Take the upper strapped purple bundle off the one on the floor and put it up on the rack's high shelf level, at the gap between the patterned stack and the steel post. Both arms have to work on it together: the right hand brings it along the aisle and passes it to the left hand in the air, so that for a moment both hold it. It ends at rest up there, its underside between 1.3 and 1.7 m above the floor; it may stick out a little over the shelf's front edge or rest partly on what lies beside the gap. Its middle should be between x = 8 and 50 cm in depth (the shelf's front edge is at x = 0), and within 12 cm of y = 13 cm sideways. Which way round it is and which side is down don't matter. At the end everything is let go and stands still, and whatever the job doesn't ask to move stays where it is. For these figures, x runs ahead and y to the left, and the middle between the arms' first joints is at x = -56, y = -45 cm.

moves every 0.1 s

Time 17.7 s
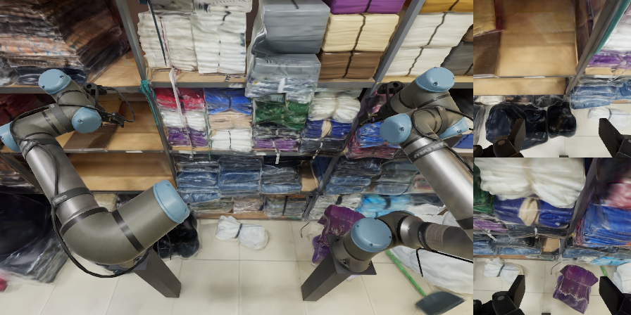C547 R634643425500588548600499501088 L364644431499588548600502500087

R497509504499501501500
R490534514495504503500
R481572526489509506500
R474610530482514508500
R472640521478518509500
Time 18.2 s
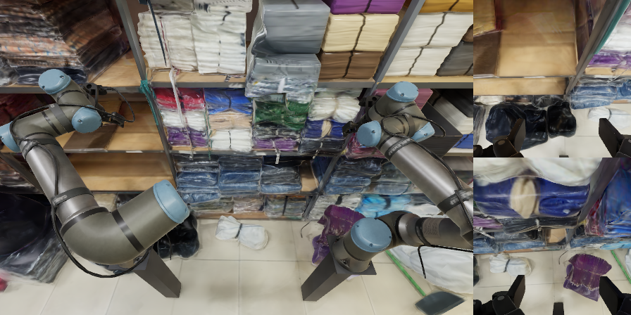C547 R627671434499594534599506488088 L364644431499588548600502500087

R475659501474521508500
R485606493483514505500
R489606476482516504500
R493614458480519503500
R495601459481517502500
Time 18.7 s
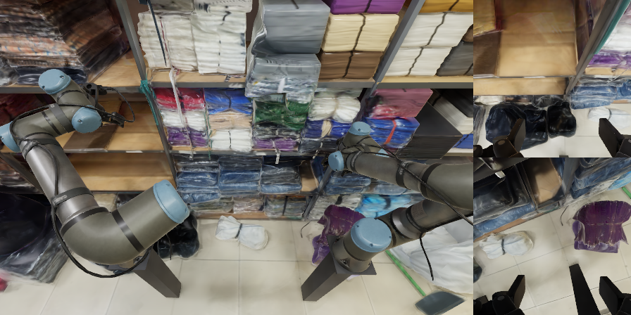C547 R621729424496600502591504458088 L364644431499588548600502500087

R499585449483516501500
R502578438483517500500
R505592415478522499500
R506560430483517498500
R504534453489511499500
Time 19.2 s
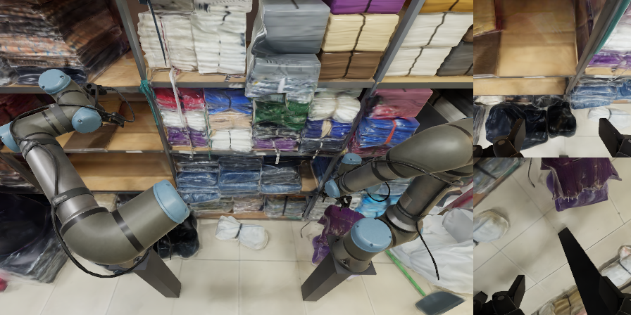C547 R623761396494597477576489436088 L364644431499588548600502500087

R502514479495504500500
R500503495
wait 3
R501501504500502499500
R504506513501507498500
R510514525502514497500
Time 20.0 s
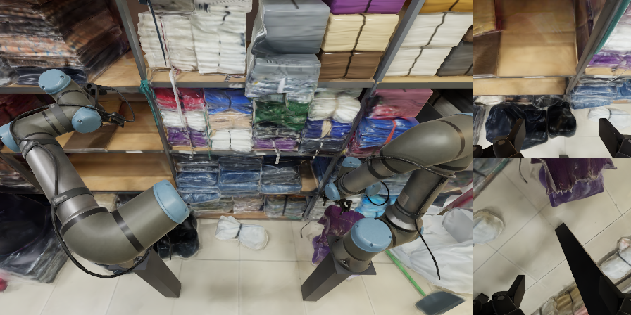C547 R624765395494597475572487431088 L364644431499588548600502500087

R517523537504520496500
R525533546504526495500
R534543550505531494500
R544553549505535494500
R553561544505537493500
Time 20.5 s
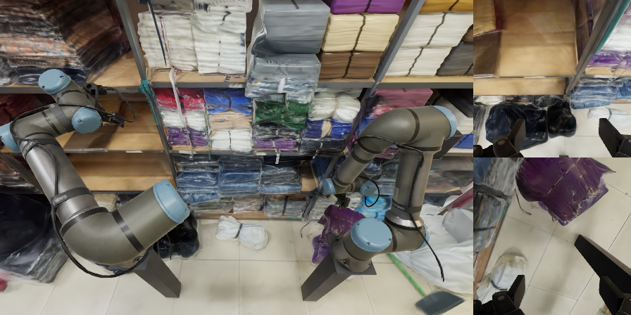C547 R638782416493599486533489406088 L364644431499588548600502500087

R559568536505538494500
R563573525505538494500
R563575513505537494500
R560572502504534494500
R553566493503531495500
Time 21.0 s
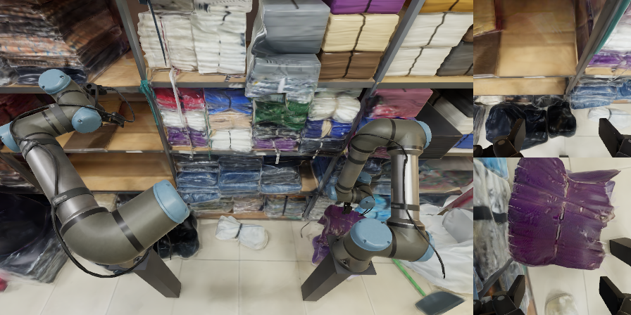C547 R665815424497600497476496403088 L364644431499588548600502500087

R544556488503526497500
R532544487503520498500
R520527490502512498500
R509512495500505499500
R503503499
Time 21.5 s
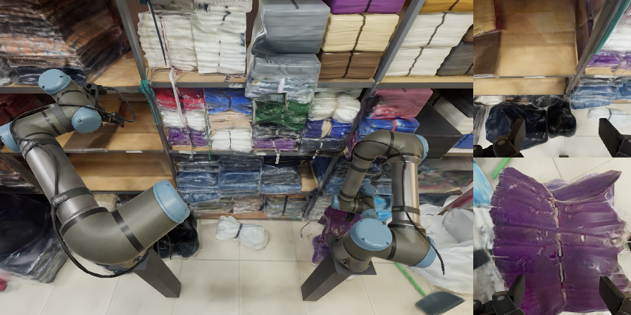C547 R677829420500600500454500411088 L364644431499588548600502500087

hold
hold
hold
hold
R502505498501500500489
R505510496501500500489
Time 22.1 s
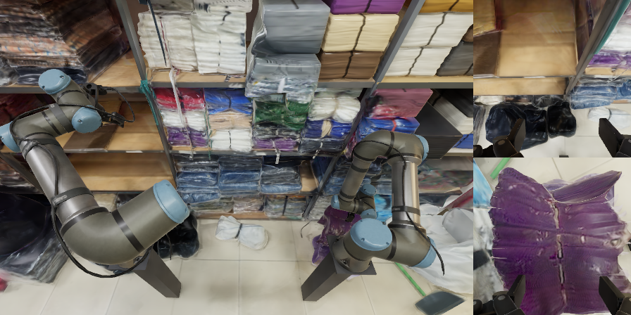C547 R677830420500600500454500411082 L364644431499588548600502500087

R507514493500500500490
R507514493
R507514493
R507514493500499500500
R505510495
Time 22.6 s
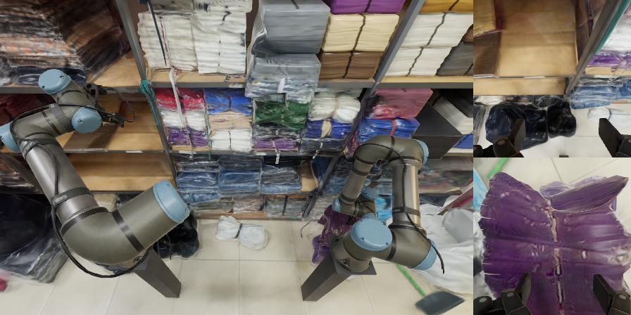C547 R680836418500600500455500411077 L364644431499588548600502500087

R503511496500499500493
R502513498500500500493
R502517497500500500494
R502517498
R501517497
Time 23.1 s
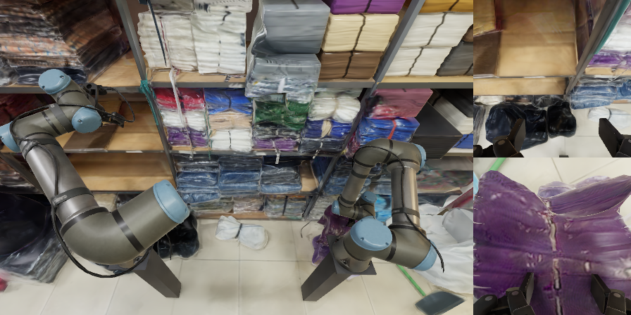C547 R681842417500600500455500411070 L364644431499588548600502500087

R501517498
R501512498
R501509499
R500507499
R499506499500500500482
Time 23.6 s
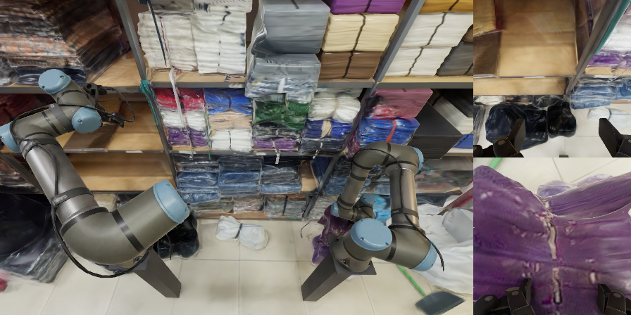C547 R682847416500600500455500411070 L364644431499588548600502500087

R499503499500500500482
R500501499500500500483
hold
hold
hold
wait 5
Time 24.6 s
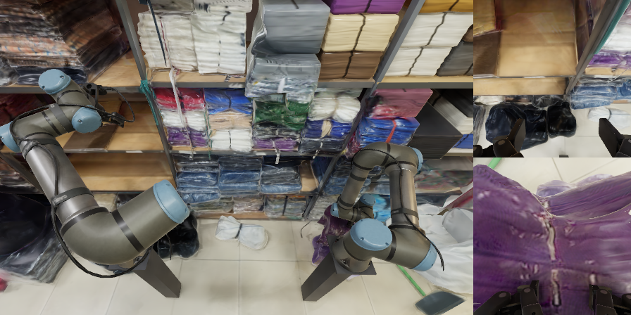C547 R682848416500600500455500411052 L364644431499588548600502500087

R500500500500500500460
R500500500500500500460
R500500500500500500460
R500500500500500500466
R499500500500500500471
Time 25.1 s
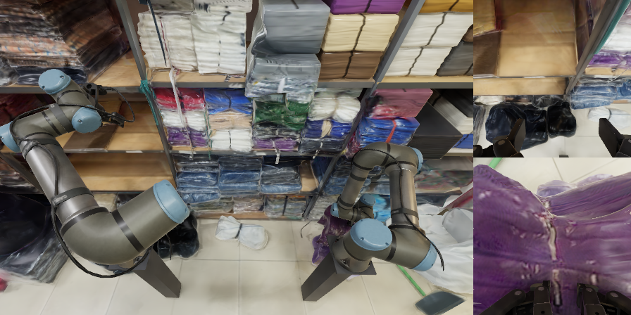C547 R682848416500600500455500411029 L364644431499588548600502500087

R499500500500500500471
R500500500500500500471
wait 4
R500494498
R499488497
R500483496
R502482500
R502482500
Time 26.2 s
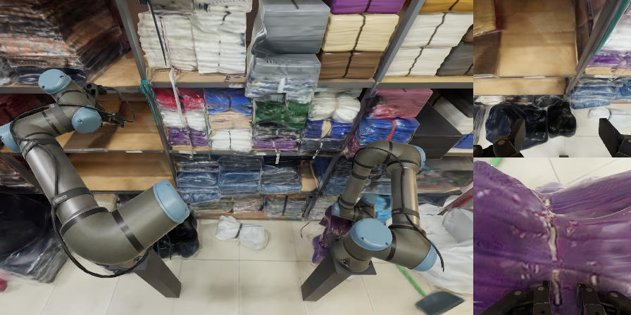C547 R681844414500600499455499411029 L364644431499588548600502500087

R501485501
R501487497
R501489493
R502488490
R502488490
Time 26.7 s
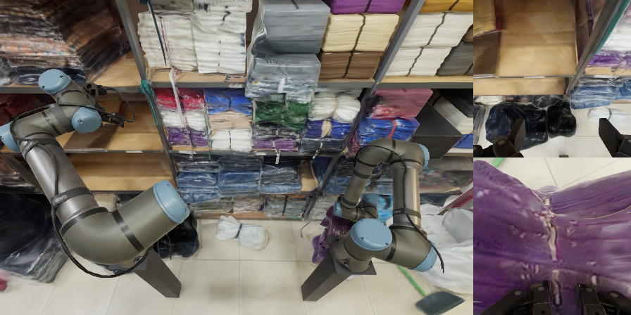C547 R681838410500600499455499411029 L364644431499588548600502500087

R502487490
R501490493
R501493499
R502497503
R502497503
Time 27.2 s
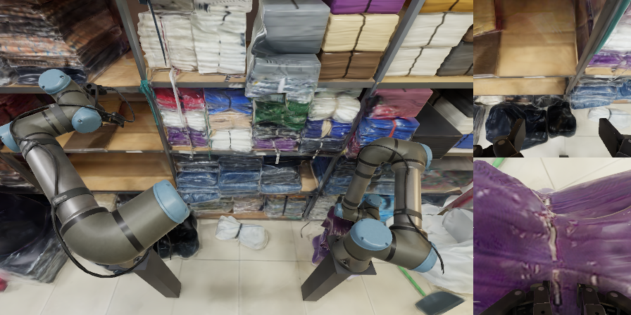C547 R681836407500600499455499411029 L364644431499588548600502500087

R502497503
R501497503
R501498503
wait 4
R497498502500498500490
R488492509499495500490
R473483518499491500490
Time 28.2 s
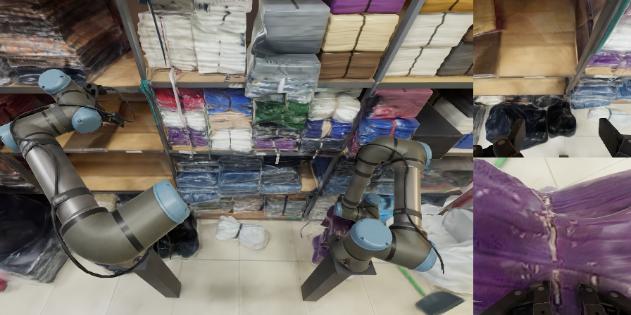C547 R679833410500600500459500409029 L364644431499588548600502500087

R457474525498486501490
R442467528498482501490
R429461527497478501490
R418457523497475501490
R412454514497473501490
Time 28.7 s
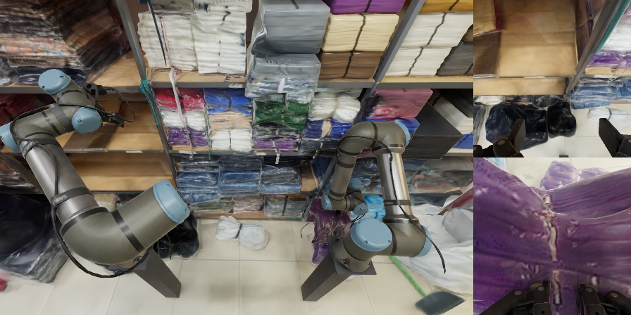C547 R650817421499600496490496401029 L364644431499588548600502500087

R407452504497471500490
R406452491497470500490
R410453480496470499490
R418456469496471499490
R428459462497472499490
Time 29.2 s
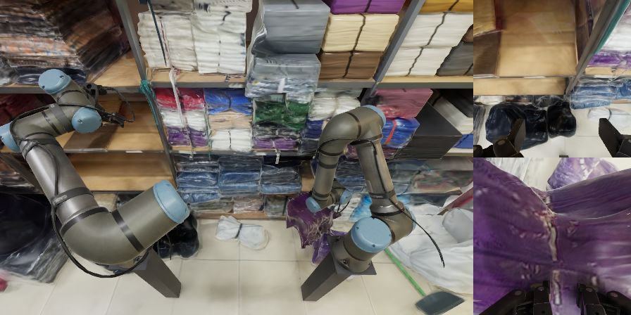C547 R609796415503600491536491407029 L364644431499588548600502500087

R440464458497474499490
R451469458497476499490
R463475460498479498490
R473480465498483498490
R482486473499487498490
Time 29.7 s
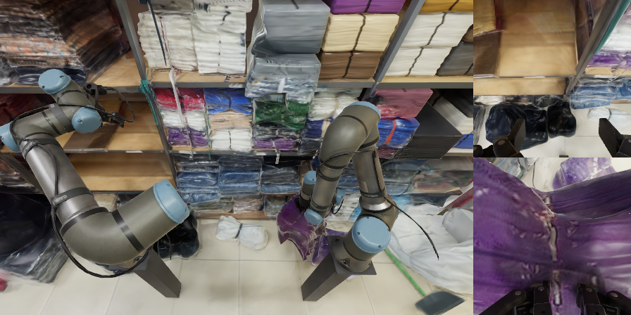C547 R590783397508599490565487425029 L364644431499588548600502500087

R490492484499493499490
R497497492500497500490
R501499497
R501500498
hold
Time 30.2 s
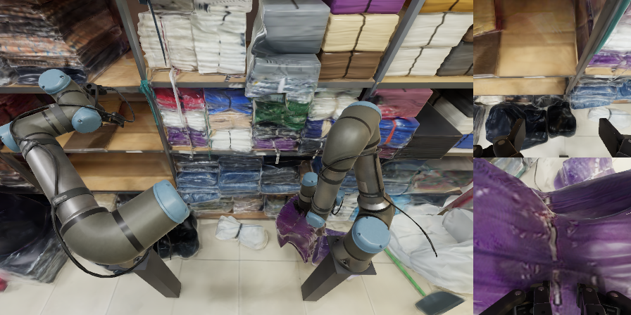C547 R588781394508599490569487429029 L364644431499588548600502500087

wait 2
R498501501
R489500506500501499490
R476499514500503499490
R461496522501504500490
R447492528502506500490
R435485531503507500490
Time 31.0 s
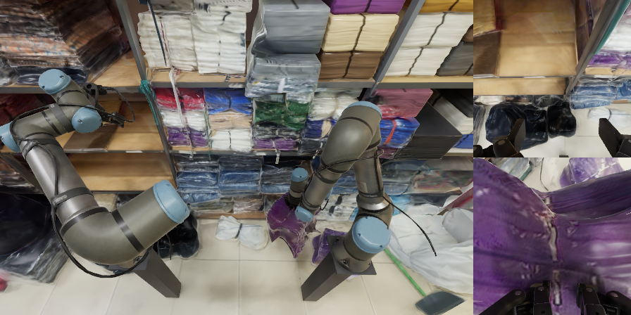C547 R573780402509599490564487424029 L364644431499588548600502500087

R424477534503508500490
R416467534503508501490
R408457532503509501490
R405445527503510501490
R403433521503511501490
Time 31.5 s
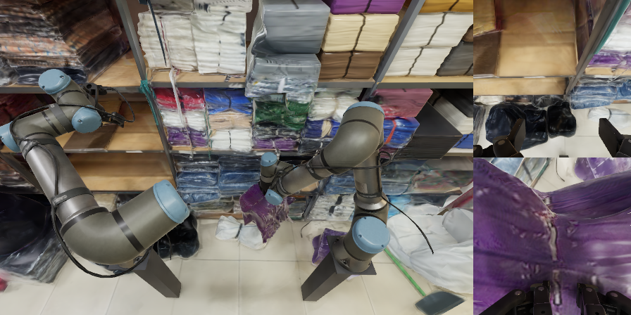C547 R533762416507600493553491416029 L364644431499588548600502500087

R406421514503511501490
R409410507504511501490
R417402500503511502490
R426396492503511502490
R437393486502511503490
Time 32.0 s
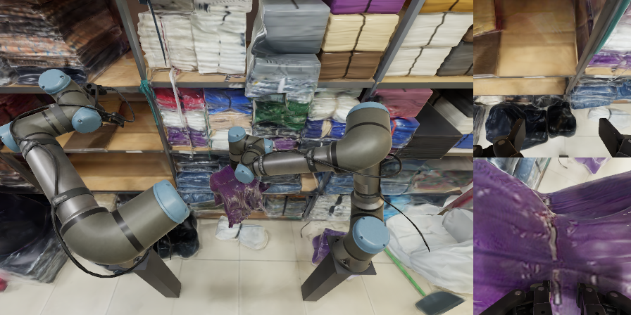C547 R498725417505600497539495408029 L364644431499588548600502500087

R448393480503510502490
R460396478502510503490
R471402475502509502490
R481412476501508502490
R488423477501506502490
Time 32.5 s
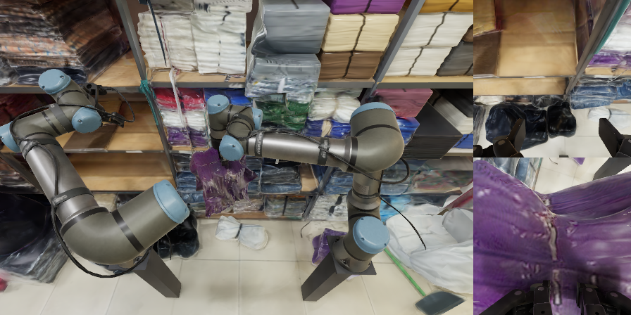C547 R481681407502600499525498403029 L364644431499588548600502500087

R494438481501505502490
R497453485501504502490
R499470491501503501490
R499485497
R500493500
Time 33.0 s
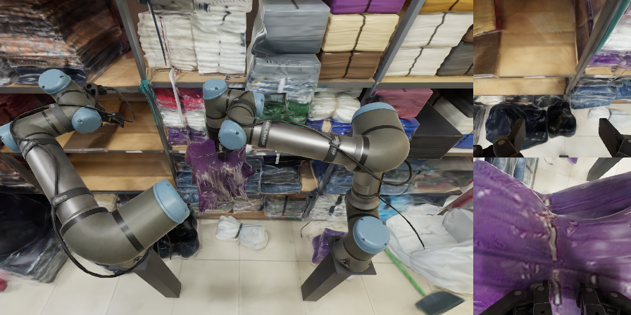C547 R479663401501600500519499402029 L364644431499588548600502500087

R499496501
R500497500
R500497500
R500498500
R499498501
R499498500
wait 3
L512502502501505499500
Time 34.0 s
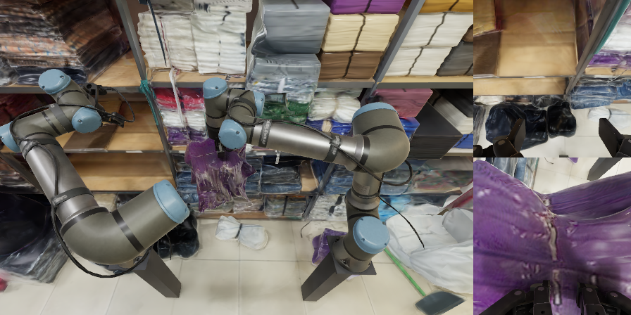C547 R479662401500600500519500402029 L364644431499588548600502499087

L546506506503518497500
L593511505505535494500
L635513495508550491500
L659512475512560489500
L607506477509540492500
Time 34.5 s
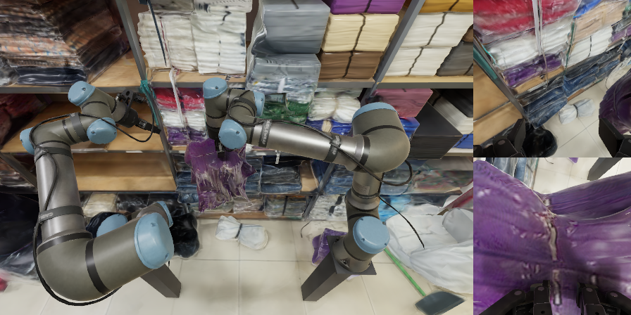C547 R479662401500600500519500402029 L413648428540580545579495439087

L605503461510540491500
L607500444510543488500
L594501448509538490500
L572498447508531490500
L558497448507526491500
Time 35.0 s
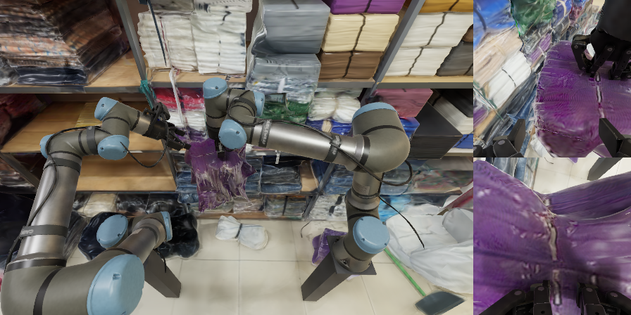C547 R479662401500600500519500402029 L452648407571567524535497406087

L557497446507527490500
L524498475503512495500
L506500494501503499500
hold
hold
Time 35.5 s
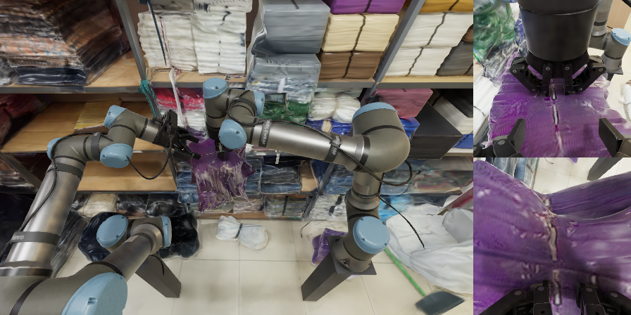C547 R479662401500600500519500402029 L462648398578561515519500402087

hold
hold
R496496499 L500500500500500500460
R492491498 L500500500500500500460
R489488497 L500500500500500500460
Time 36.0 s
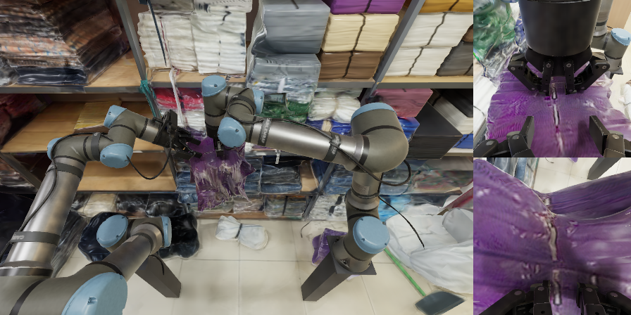C547 R478659400500600500519500402029 L462648398578561515519500402061

R489491497 L500500500500500500476
R490492497 L500500500500500500492
R492495498
R493496498
R493497498
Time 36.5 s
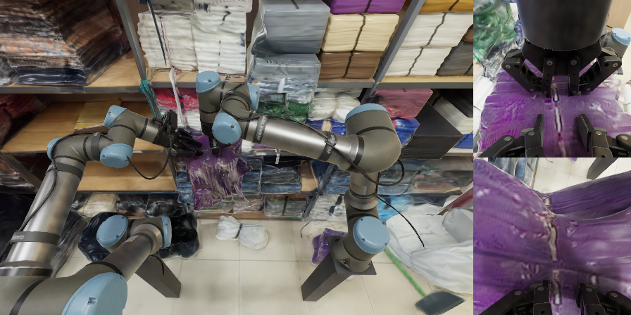C547 R474655399500600500519500402029 L462648398578561515519500402045

R492495498
R493496498
R493496499
R495499499
R495499500
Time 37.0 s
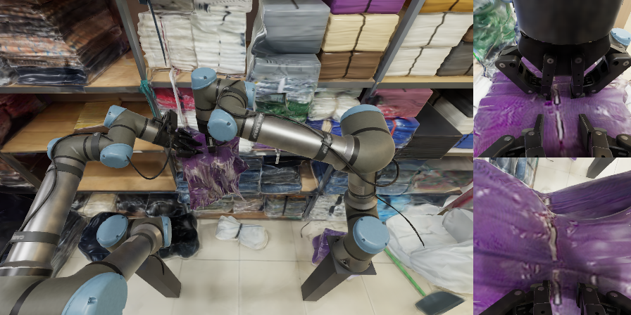C547 R472652398500600500519500402029 L462648398578561515519500402045

R496499499
R494498500
R495499499
R495499500
R497500499
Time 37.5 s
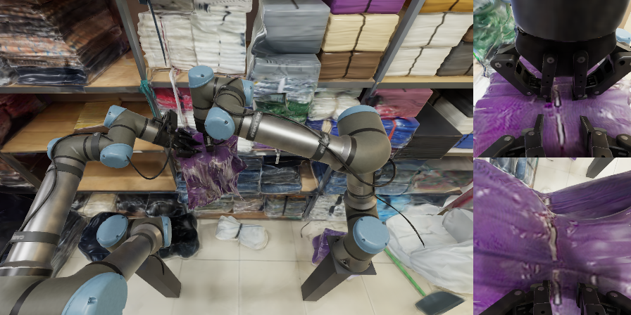C547 R470651398500600500519500402029 L462648398578561515519500402045

R497500500
R497501500
R496500500
R496501500
R497501500
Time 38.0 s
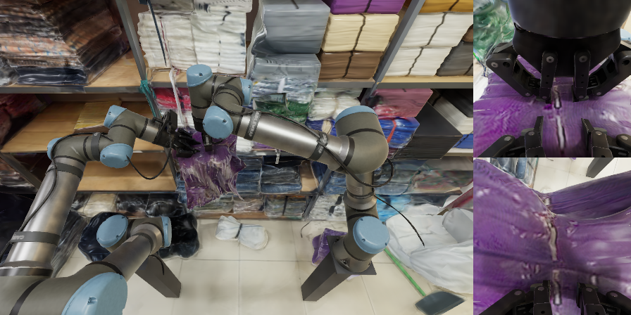C547 R469650398500600500519500402029 L462648398578561515519500402045

R497501500
R498501500
R497501500
R498501500
R497500500
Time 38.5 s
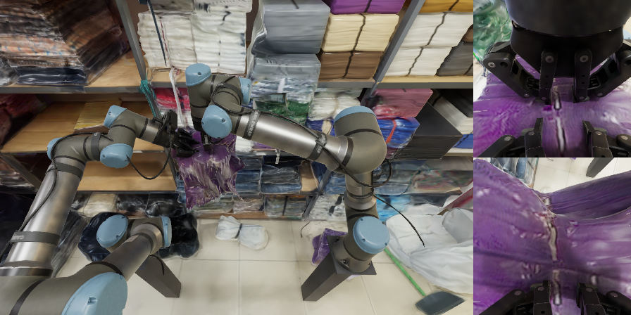C547 R468649398500600500519500402029 L462648398578561515519500402045

R497501500
R497501500
R497501500
R497500500
R497501500
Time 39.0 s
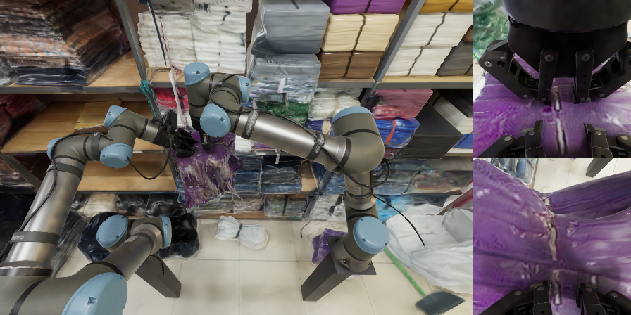C547 R467648397500600500519500402029 L462648398578561515519500402045

R499502500
R499503500
R499503500
R499503500
hold
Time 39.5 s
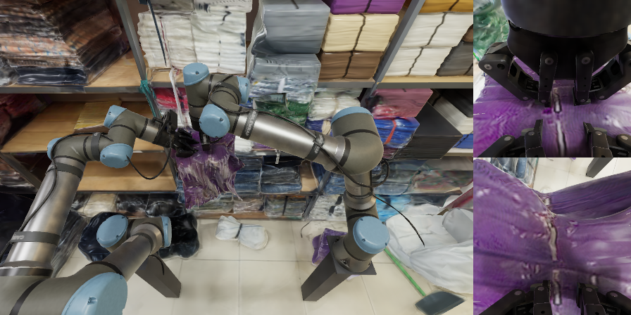C547 R467649397500600500519500402029 L462648398578561515519500402045

hold
hold
hold
L500500500500500500460
L500500500500500500460
L500500500500500500460
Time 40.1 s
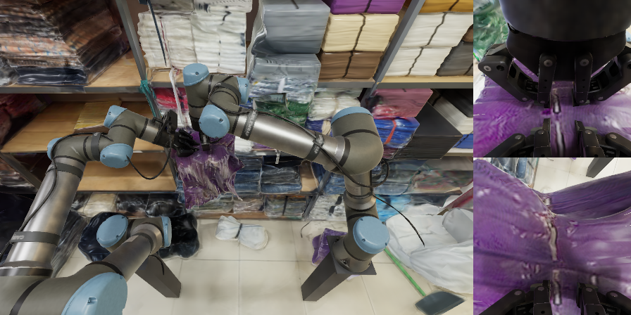C547 R467649397500600500519500402029 L462648397578561515519500402029

L500500500500500500471
L500500500500500500471
L500500500500500500471
hold
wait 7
R500500500500500500519
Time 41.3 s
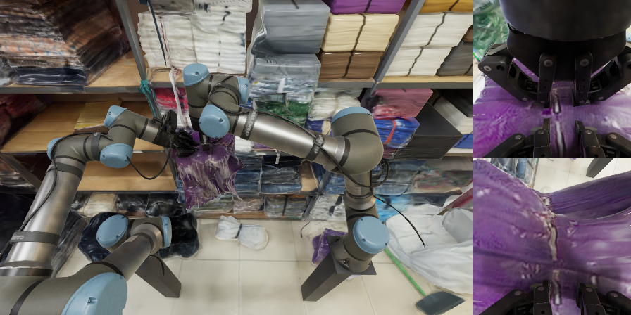C547 R467649397500600500519500402029 L462648397578561515519500402029

R500500500500500500519
R500500500500500500519
R501500500500500500512
hold
hold
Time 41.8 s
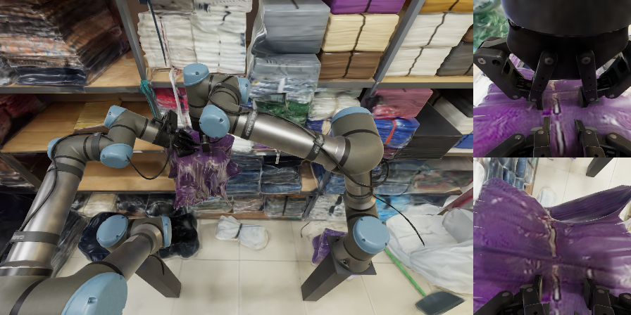C547 R467649397500600500519500402048 L462648397578561514519500402029

hold
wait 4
R503495501
R506490501
R509485502
R509485502
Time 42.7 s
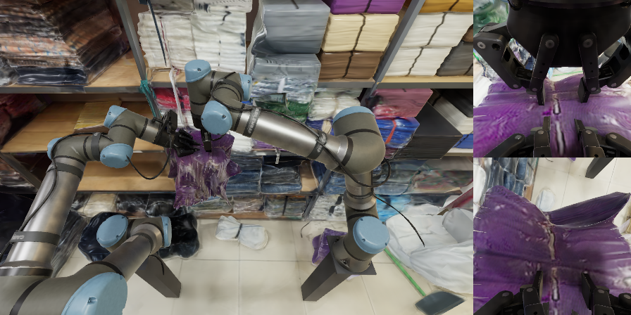C547 R469646397500600500519500402048 L462648398578561515519500402029

R509485503
R506490502
R506489502
R507489502
R510486502
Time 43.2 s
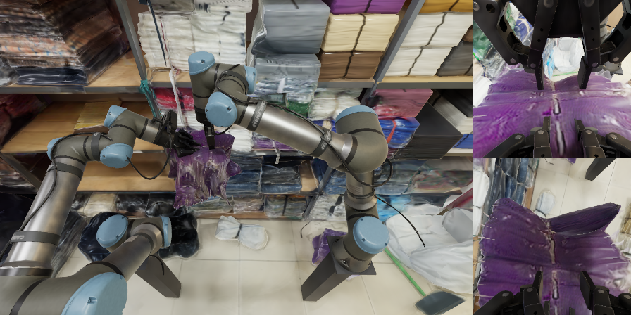C547 R472641398500600500519500402048 L462648398578561515519500402029

R510486502
R510486502
R506490502
R503495501
hold
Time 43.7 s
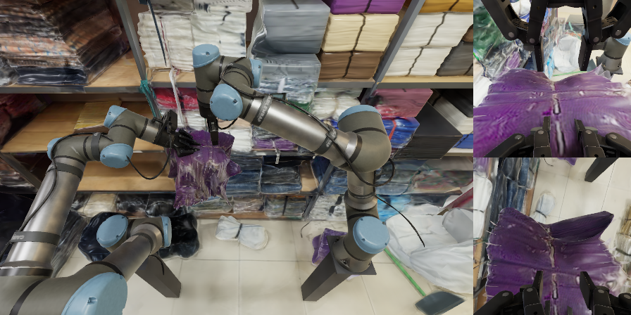C547 R475637399500600500519500402048 L462648398578561515519500402029

hold
hold
L497499502
L490498509501498501490
L479495518501496502490
L467493526501494503490
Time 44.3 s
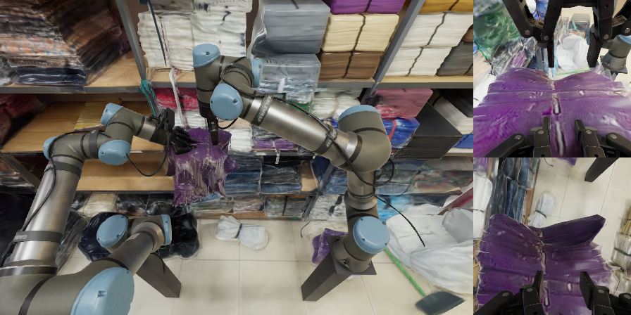C547 R475636399500600500519500402048 L459647400577562517521501402029

L456489531500493504490
L447487533500492505490
L439483532500491505490
L433481527500491504490
L430478521500490503490
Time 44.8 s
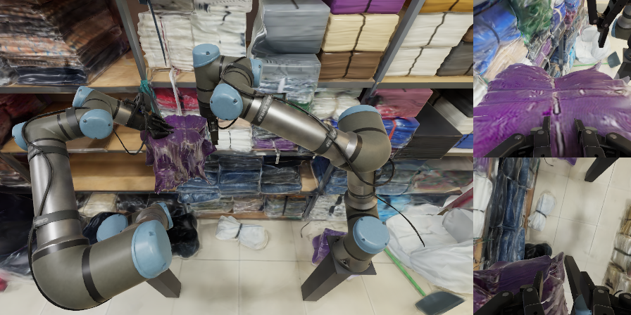C547 R475636399500600500519500402048 L435639414570566527533504406029

L430476514500491502490
L432473507500491501490
L436471501501491499490
L442469496502491498490
L449468493503491498490
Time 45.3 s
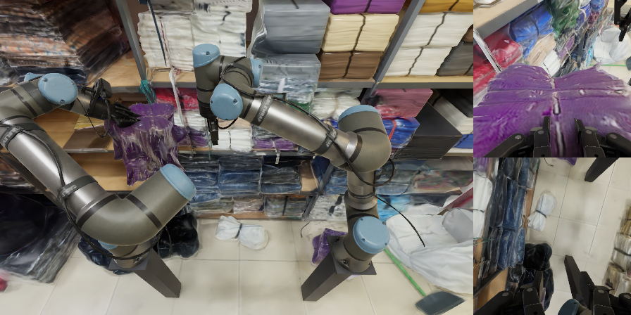C547 R475636399500600500519500402048 L402625417564566540547507412029

L456468490504492498490
L463469489504493497490
L471471490505494497490
L477473492505494497490
L483478494505495497490
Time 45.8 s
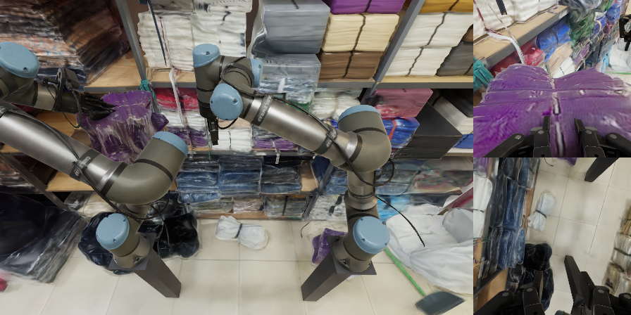C547 R475636399500600500519500402048 L388611413561560552557512419029

L487483495504496497490
L493490497502498498490
L497496498
hold
hold
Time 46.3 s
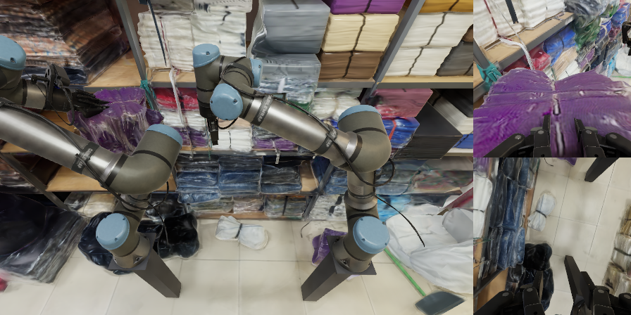C547 R475636399500600500519500402048 L385608412560558555560514421029

hold
hold
hold
hold
L499500500
L496499502499498500490
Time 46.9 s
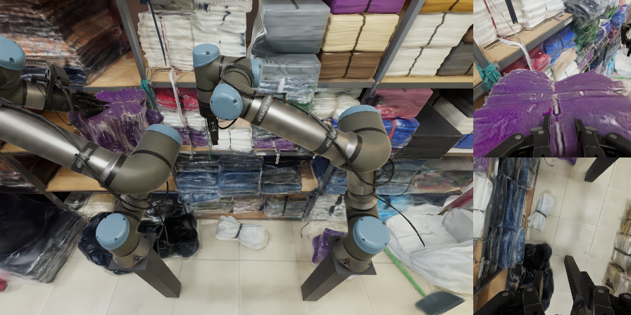C547 R475636399500600500519500402048 L385608412560558555560513421029

L492498503497496501490
L488496506496493502490
L484494507495491502490
L480492510495489502490
L477489511494487502490
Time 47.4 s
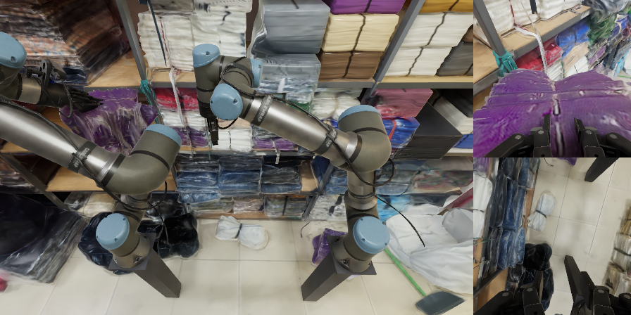C547 R475636399500600500519500402048 L378606415552563558569509428029

L476486513495485502490
L475482514495484502490
L474479516496483502490
L473475517497482502490
L474472517499481501490
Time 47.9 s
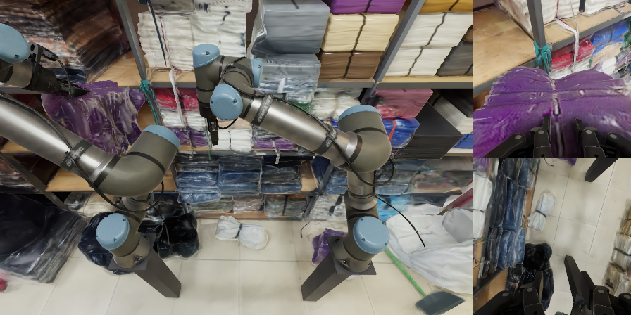C547 R475636399500600500519500402048 L366597421534569564586506449029

L475468518501482500490
L478465518502482499490
L480462519503483499490
L484460518504483499490
L487460517505485499490
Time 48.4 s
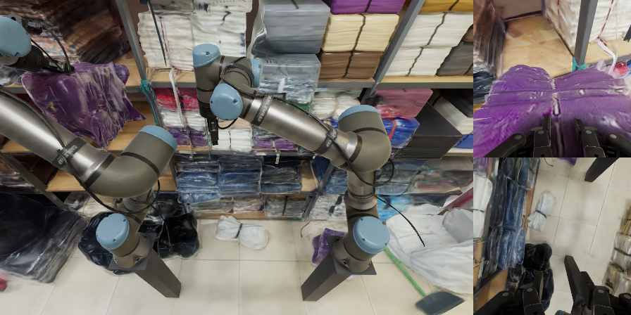C547 R475636399500600500519500402048 L357581429516566574597505474029

L490460516506486498490
L492461515506487497490
L495463513507489497490
L498466511507491497490
L500470509506493498490
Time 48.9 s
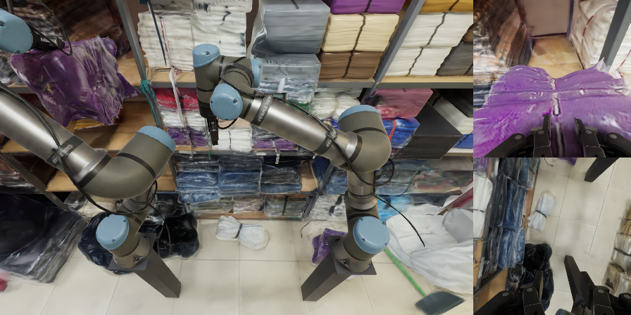C547 R475636399500600500519500402048 L354566435505558581600501493029

L500474508505494498490
L501480506504496499490
L501487503503498500490
L501493501
L501496501
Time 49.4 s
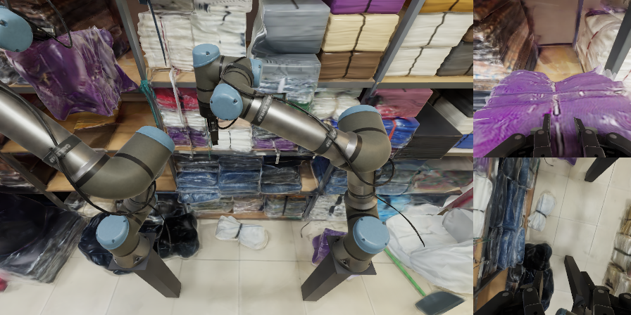C547 R475636399500600500519500402048 L353560437502555584600499498029

L501497501
L501497501
L501498500
L501498500
L501498500
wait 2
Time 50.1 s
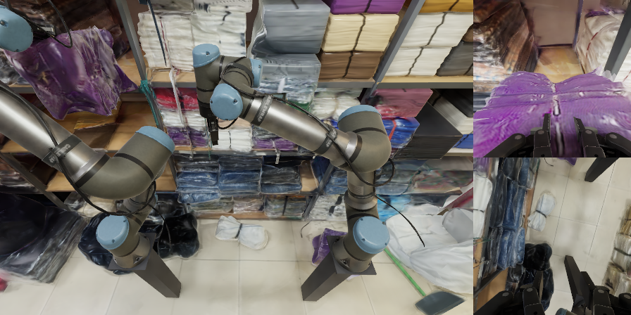C547 R475636399500600500519500402048 L354559437502554584600500498029

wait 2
L501500506
L501499512
L501501517
L500501517
L500502516
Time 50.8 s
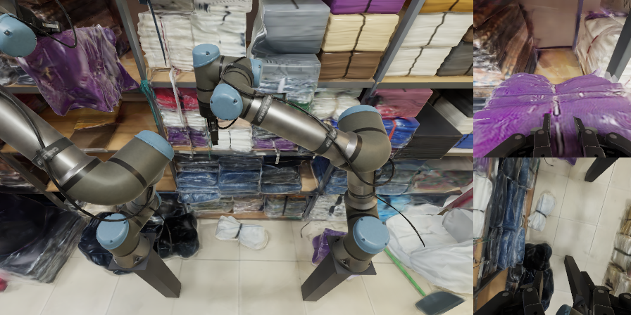C547 R475636399500600500519500402048 L355559442502554584600501498029

L500501516
L500501516
L501501517
L500501516
L499502517
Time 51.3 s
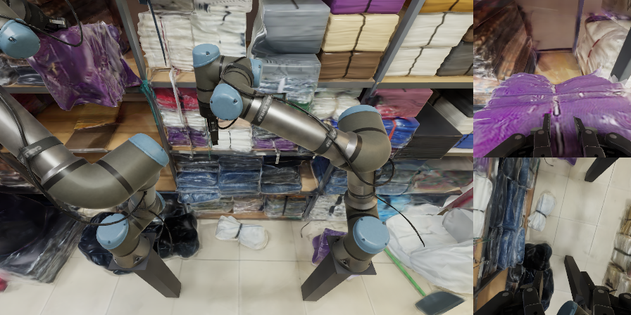C547 R475636399500600500519500402048 L355558450502554584600500497029

L499502516
L500501517
L499501516
L499501517
L499501516
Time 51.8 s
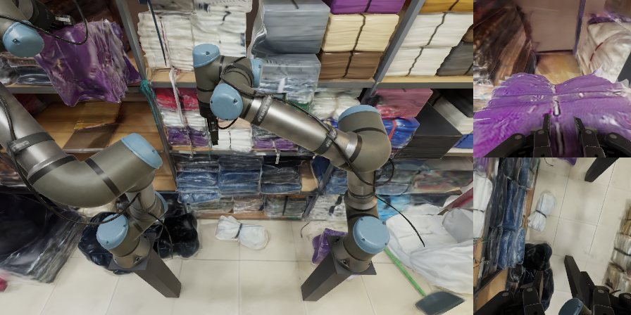C547 R475636399500600500519500402048 L355559457502554584600500497029

L500501516
L499500516
L499500516
L499500517
L500500517
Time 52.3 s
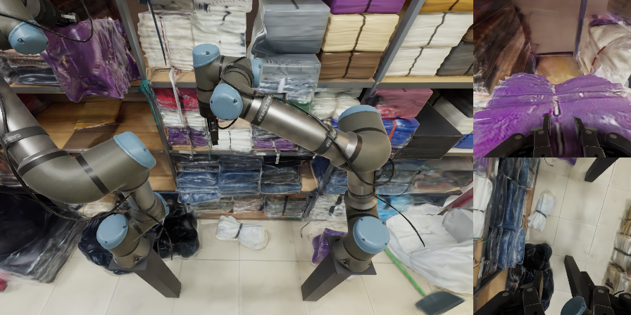C547 R475636399500600500519500402048 L356559465502554584600500497029

L500500517
L499500516
L499501516
L499500516
L500500516
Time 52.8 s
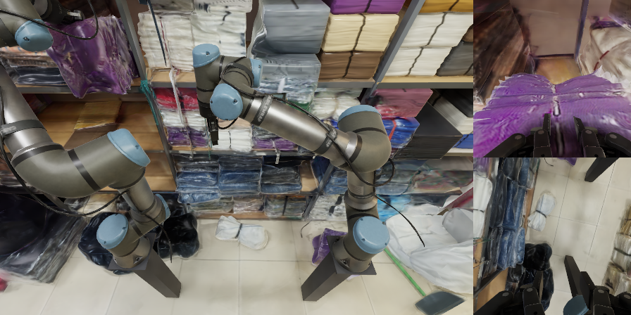C547 R475636399500600500519500402048 L356559472502554584600500497029

L499500516
L499501517
L499500517
L499500517
L500500516
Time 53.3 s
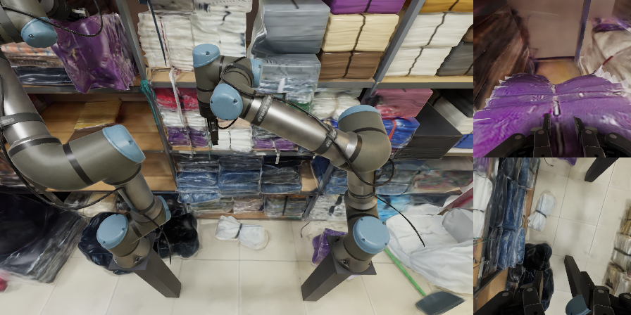C547 R475636399500600500519500402048 L356559480502554584600500497029

L499500517
L500500516
L499500516
L499501516501499500490
L499500517
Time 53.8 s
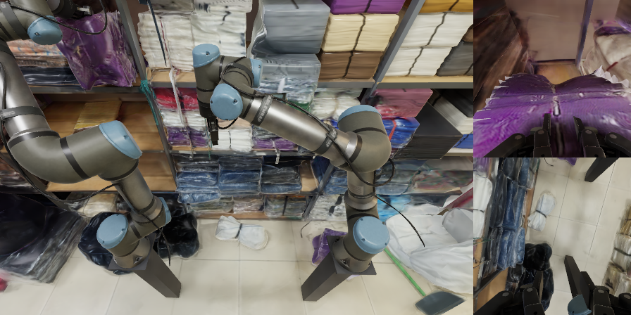C547 R475636399500600500519500402048 L356559487502554584600500498029

L499501517
L499502516501500500490
L499501515
L499500511
L500501511501500500490
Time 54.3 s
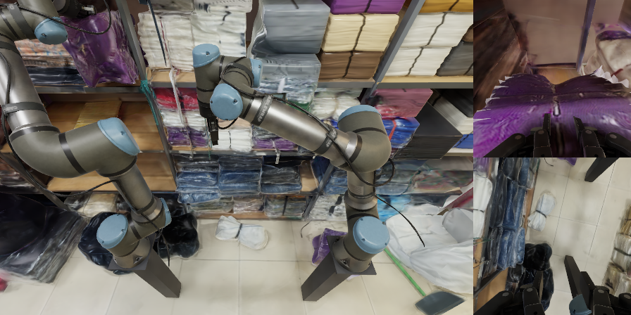C547 R475636399500600500519500402048 L356559493502553585600499498029

L499500510
L500501511502500501490
L499502510
L499501509
L498502508501499500490
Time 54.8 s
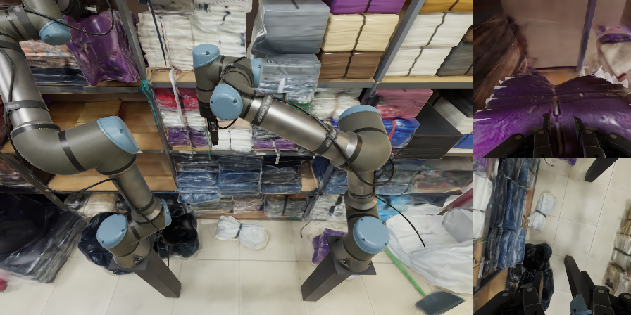C547 R475636399500600500519500402048 L356560498502551586600500497029

L499501506
L499502505
L500502505
L499503506
L499502505
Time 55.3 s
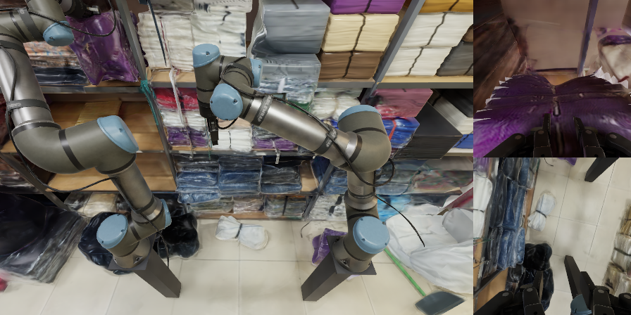C547 R475636399500600500519500402048 L356560500502550587600500498029

L499502504
L499502503
L499503503
L498503503
L498503504
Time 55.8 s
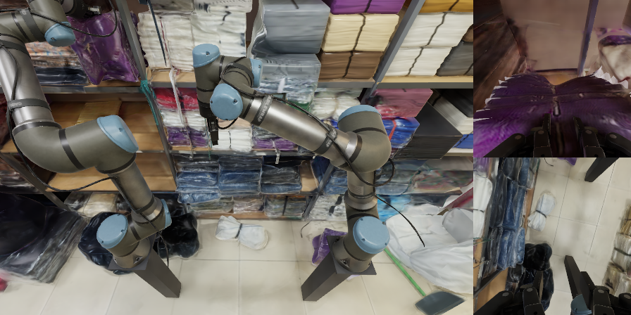C547 R475636399500600500519500402048 L357561501502550587600500498029

L498503504
L499503503
L499502502
L499502501
L498503501
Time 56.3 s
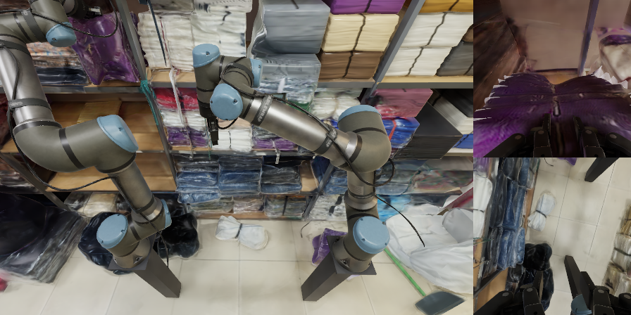C547 R475636399500600500519500402048 L357561502502550587600500498029

L498504501
L499504500
L499504500
L499504499
L499503500
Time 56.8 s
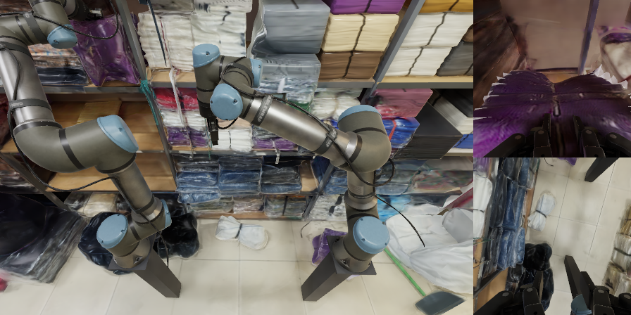C547 R475636399500600500519500402048 L356563503502550587600500498029

L499502499
hold
hold
hold
L499501500500500500515
L499501500500500500515
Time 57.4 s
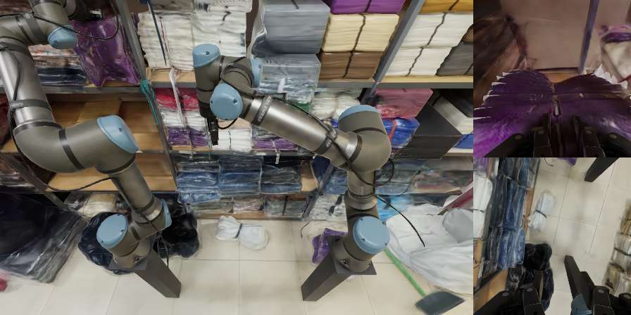C547 R475636399500600500519500402048 L356563503502550587600500498032

L499500500500500500515
L499502500499500500508
L499503501
L500502501
L500502501
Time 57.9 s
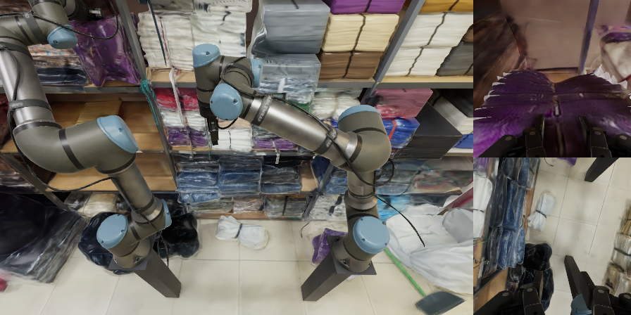C547 R475636399500600500519500402048 L356563502502550587600500498044

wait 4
L500497495
L499495490
L499492485
L500490483
L500491484
L500491484
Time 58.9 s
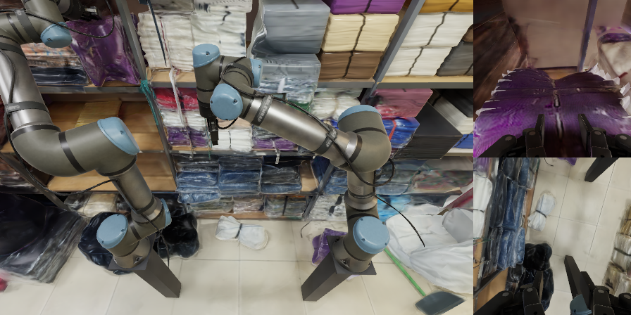C547 R475636399500600500519500402048 L356561497502550586600500498044

L500493488
L500493487
L500492487
L500490484
L501490484
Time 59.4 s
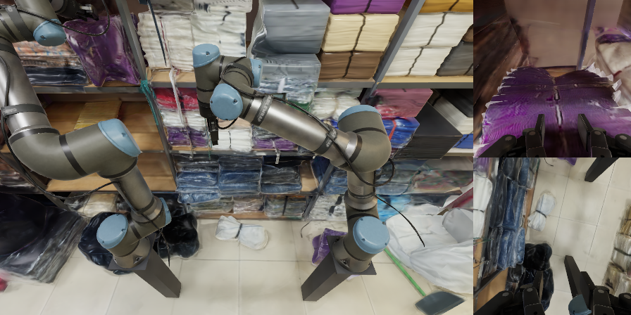C547 R475636399500600500519500402048 L356558491502550586600500498044

L501490484
L501491486
L500492488
L500494492
L500494492
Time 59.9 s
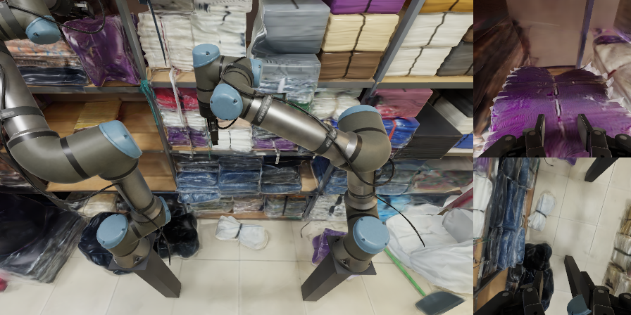C547 R475636399500600500519500402048 L356555486502550586600500498044

L501494492
L501493490
L501493491
L500494491
L501494492
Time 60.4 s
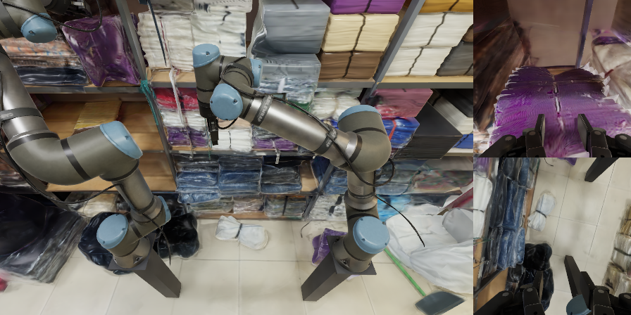C547 R475636399500600500519500402048 L356553483502550586600500498044

L501495493
L501495494
L500495494
L500496494
L501496495
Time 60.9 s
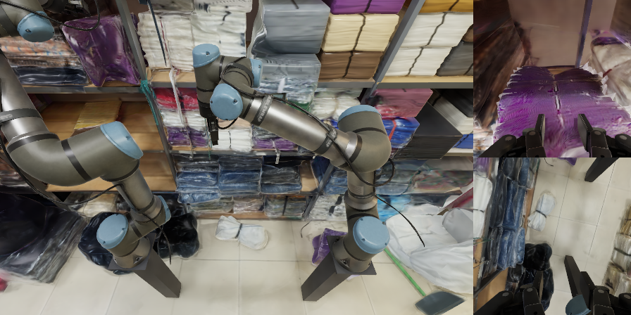C547 R475636399500600500519500402048 L355552481502550586600500498044

L501496495
L501497496
L500497496
L501497496
L501496496
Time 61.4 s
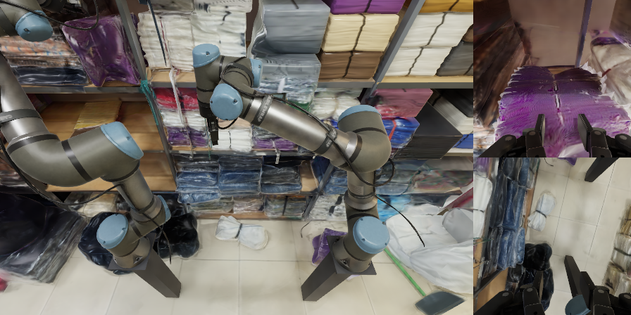C547 R475636399500600500519500402048 L355551480502550586600500498044

L501496496
L501496496
L500497496
L501497496
L501497496
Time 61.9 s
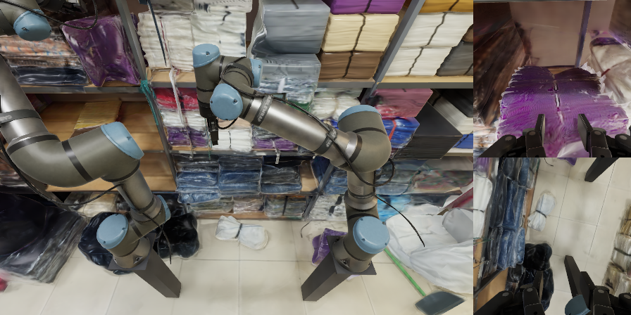C547 R475636399500600500519500402048 L355550479502550586600500498044

L501497496
L501497496
L501497497
L501497498
L501498499
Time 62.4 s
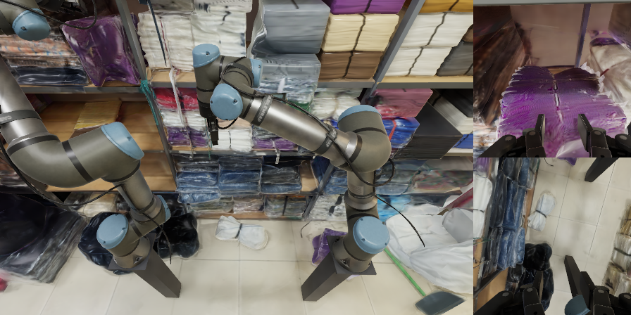C547 R475636399500600500519500402048 L356550478502550586600500498044

L501498499
hold
hold
hold
hold
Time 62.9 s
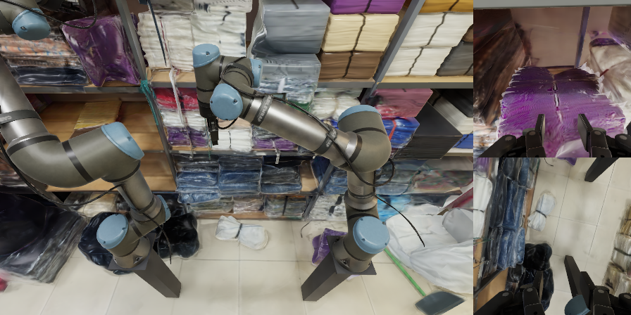C547 R475636399500600500519500402048 L356550478502550586600500498044

hold
hold
hold
hold
hold
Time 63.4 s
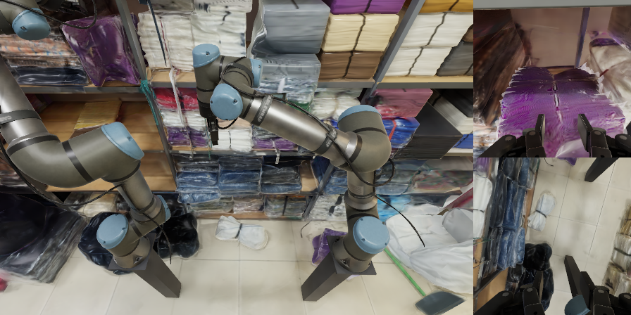C547 R475636399500600500519500402048 L356549478502550586600500498044

hold
hold
hold
hold
hold
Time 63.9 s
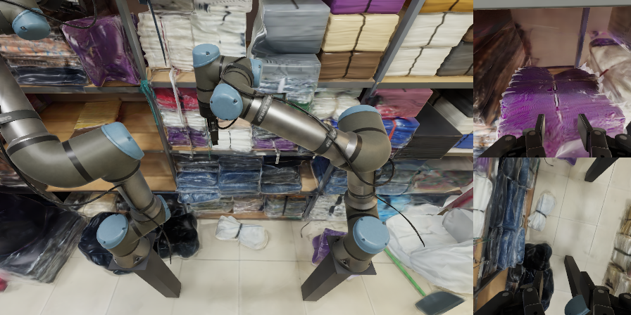C547 R475636399500600500519500402048 L356549478502550586600500498044

done
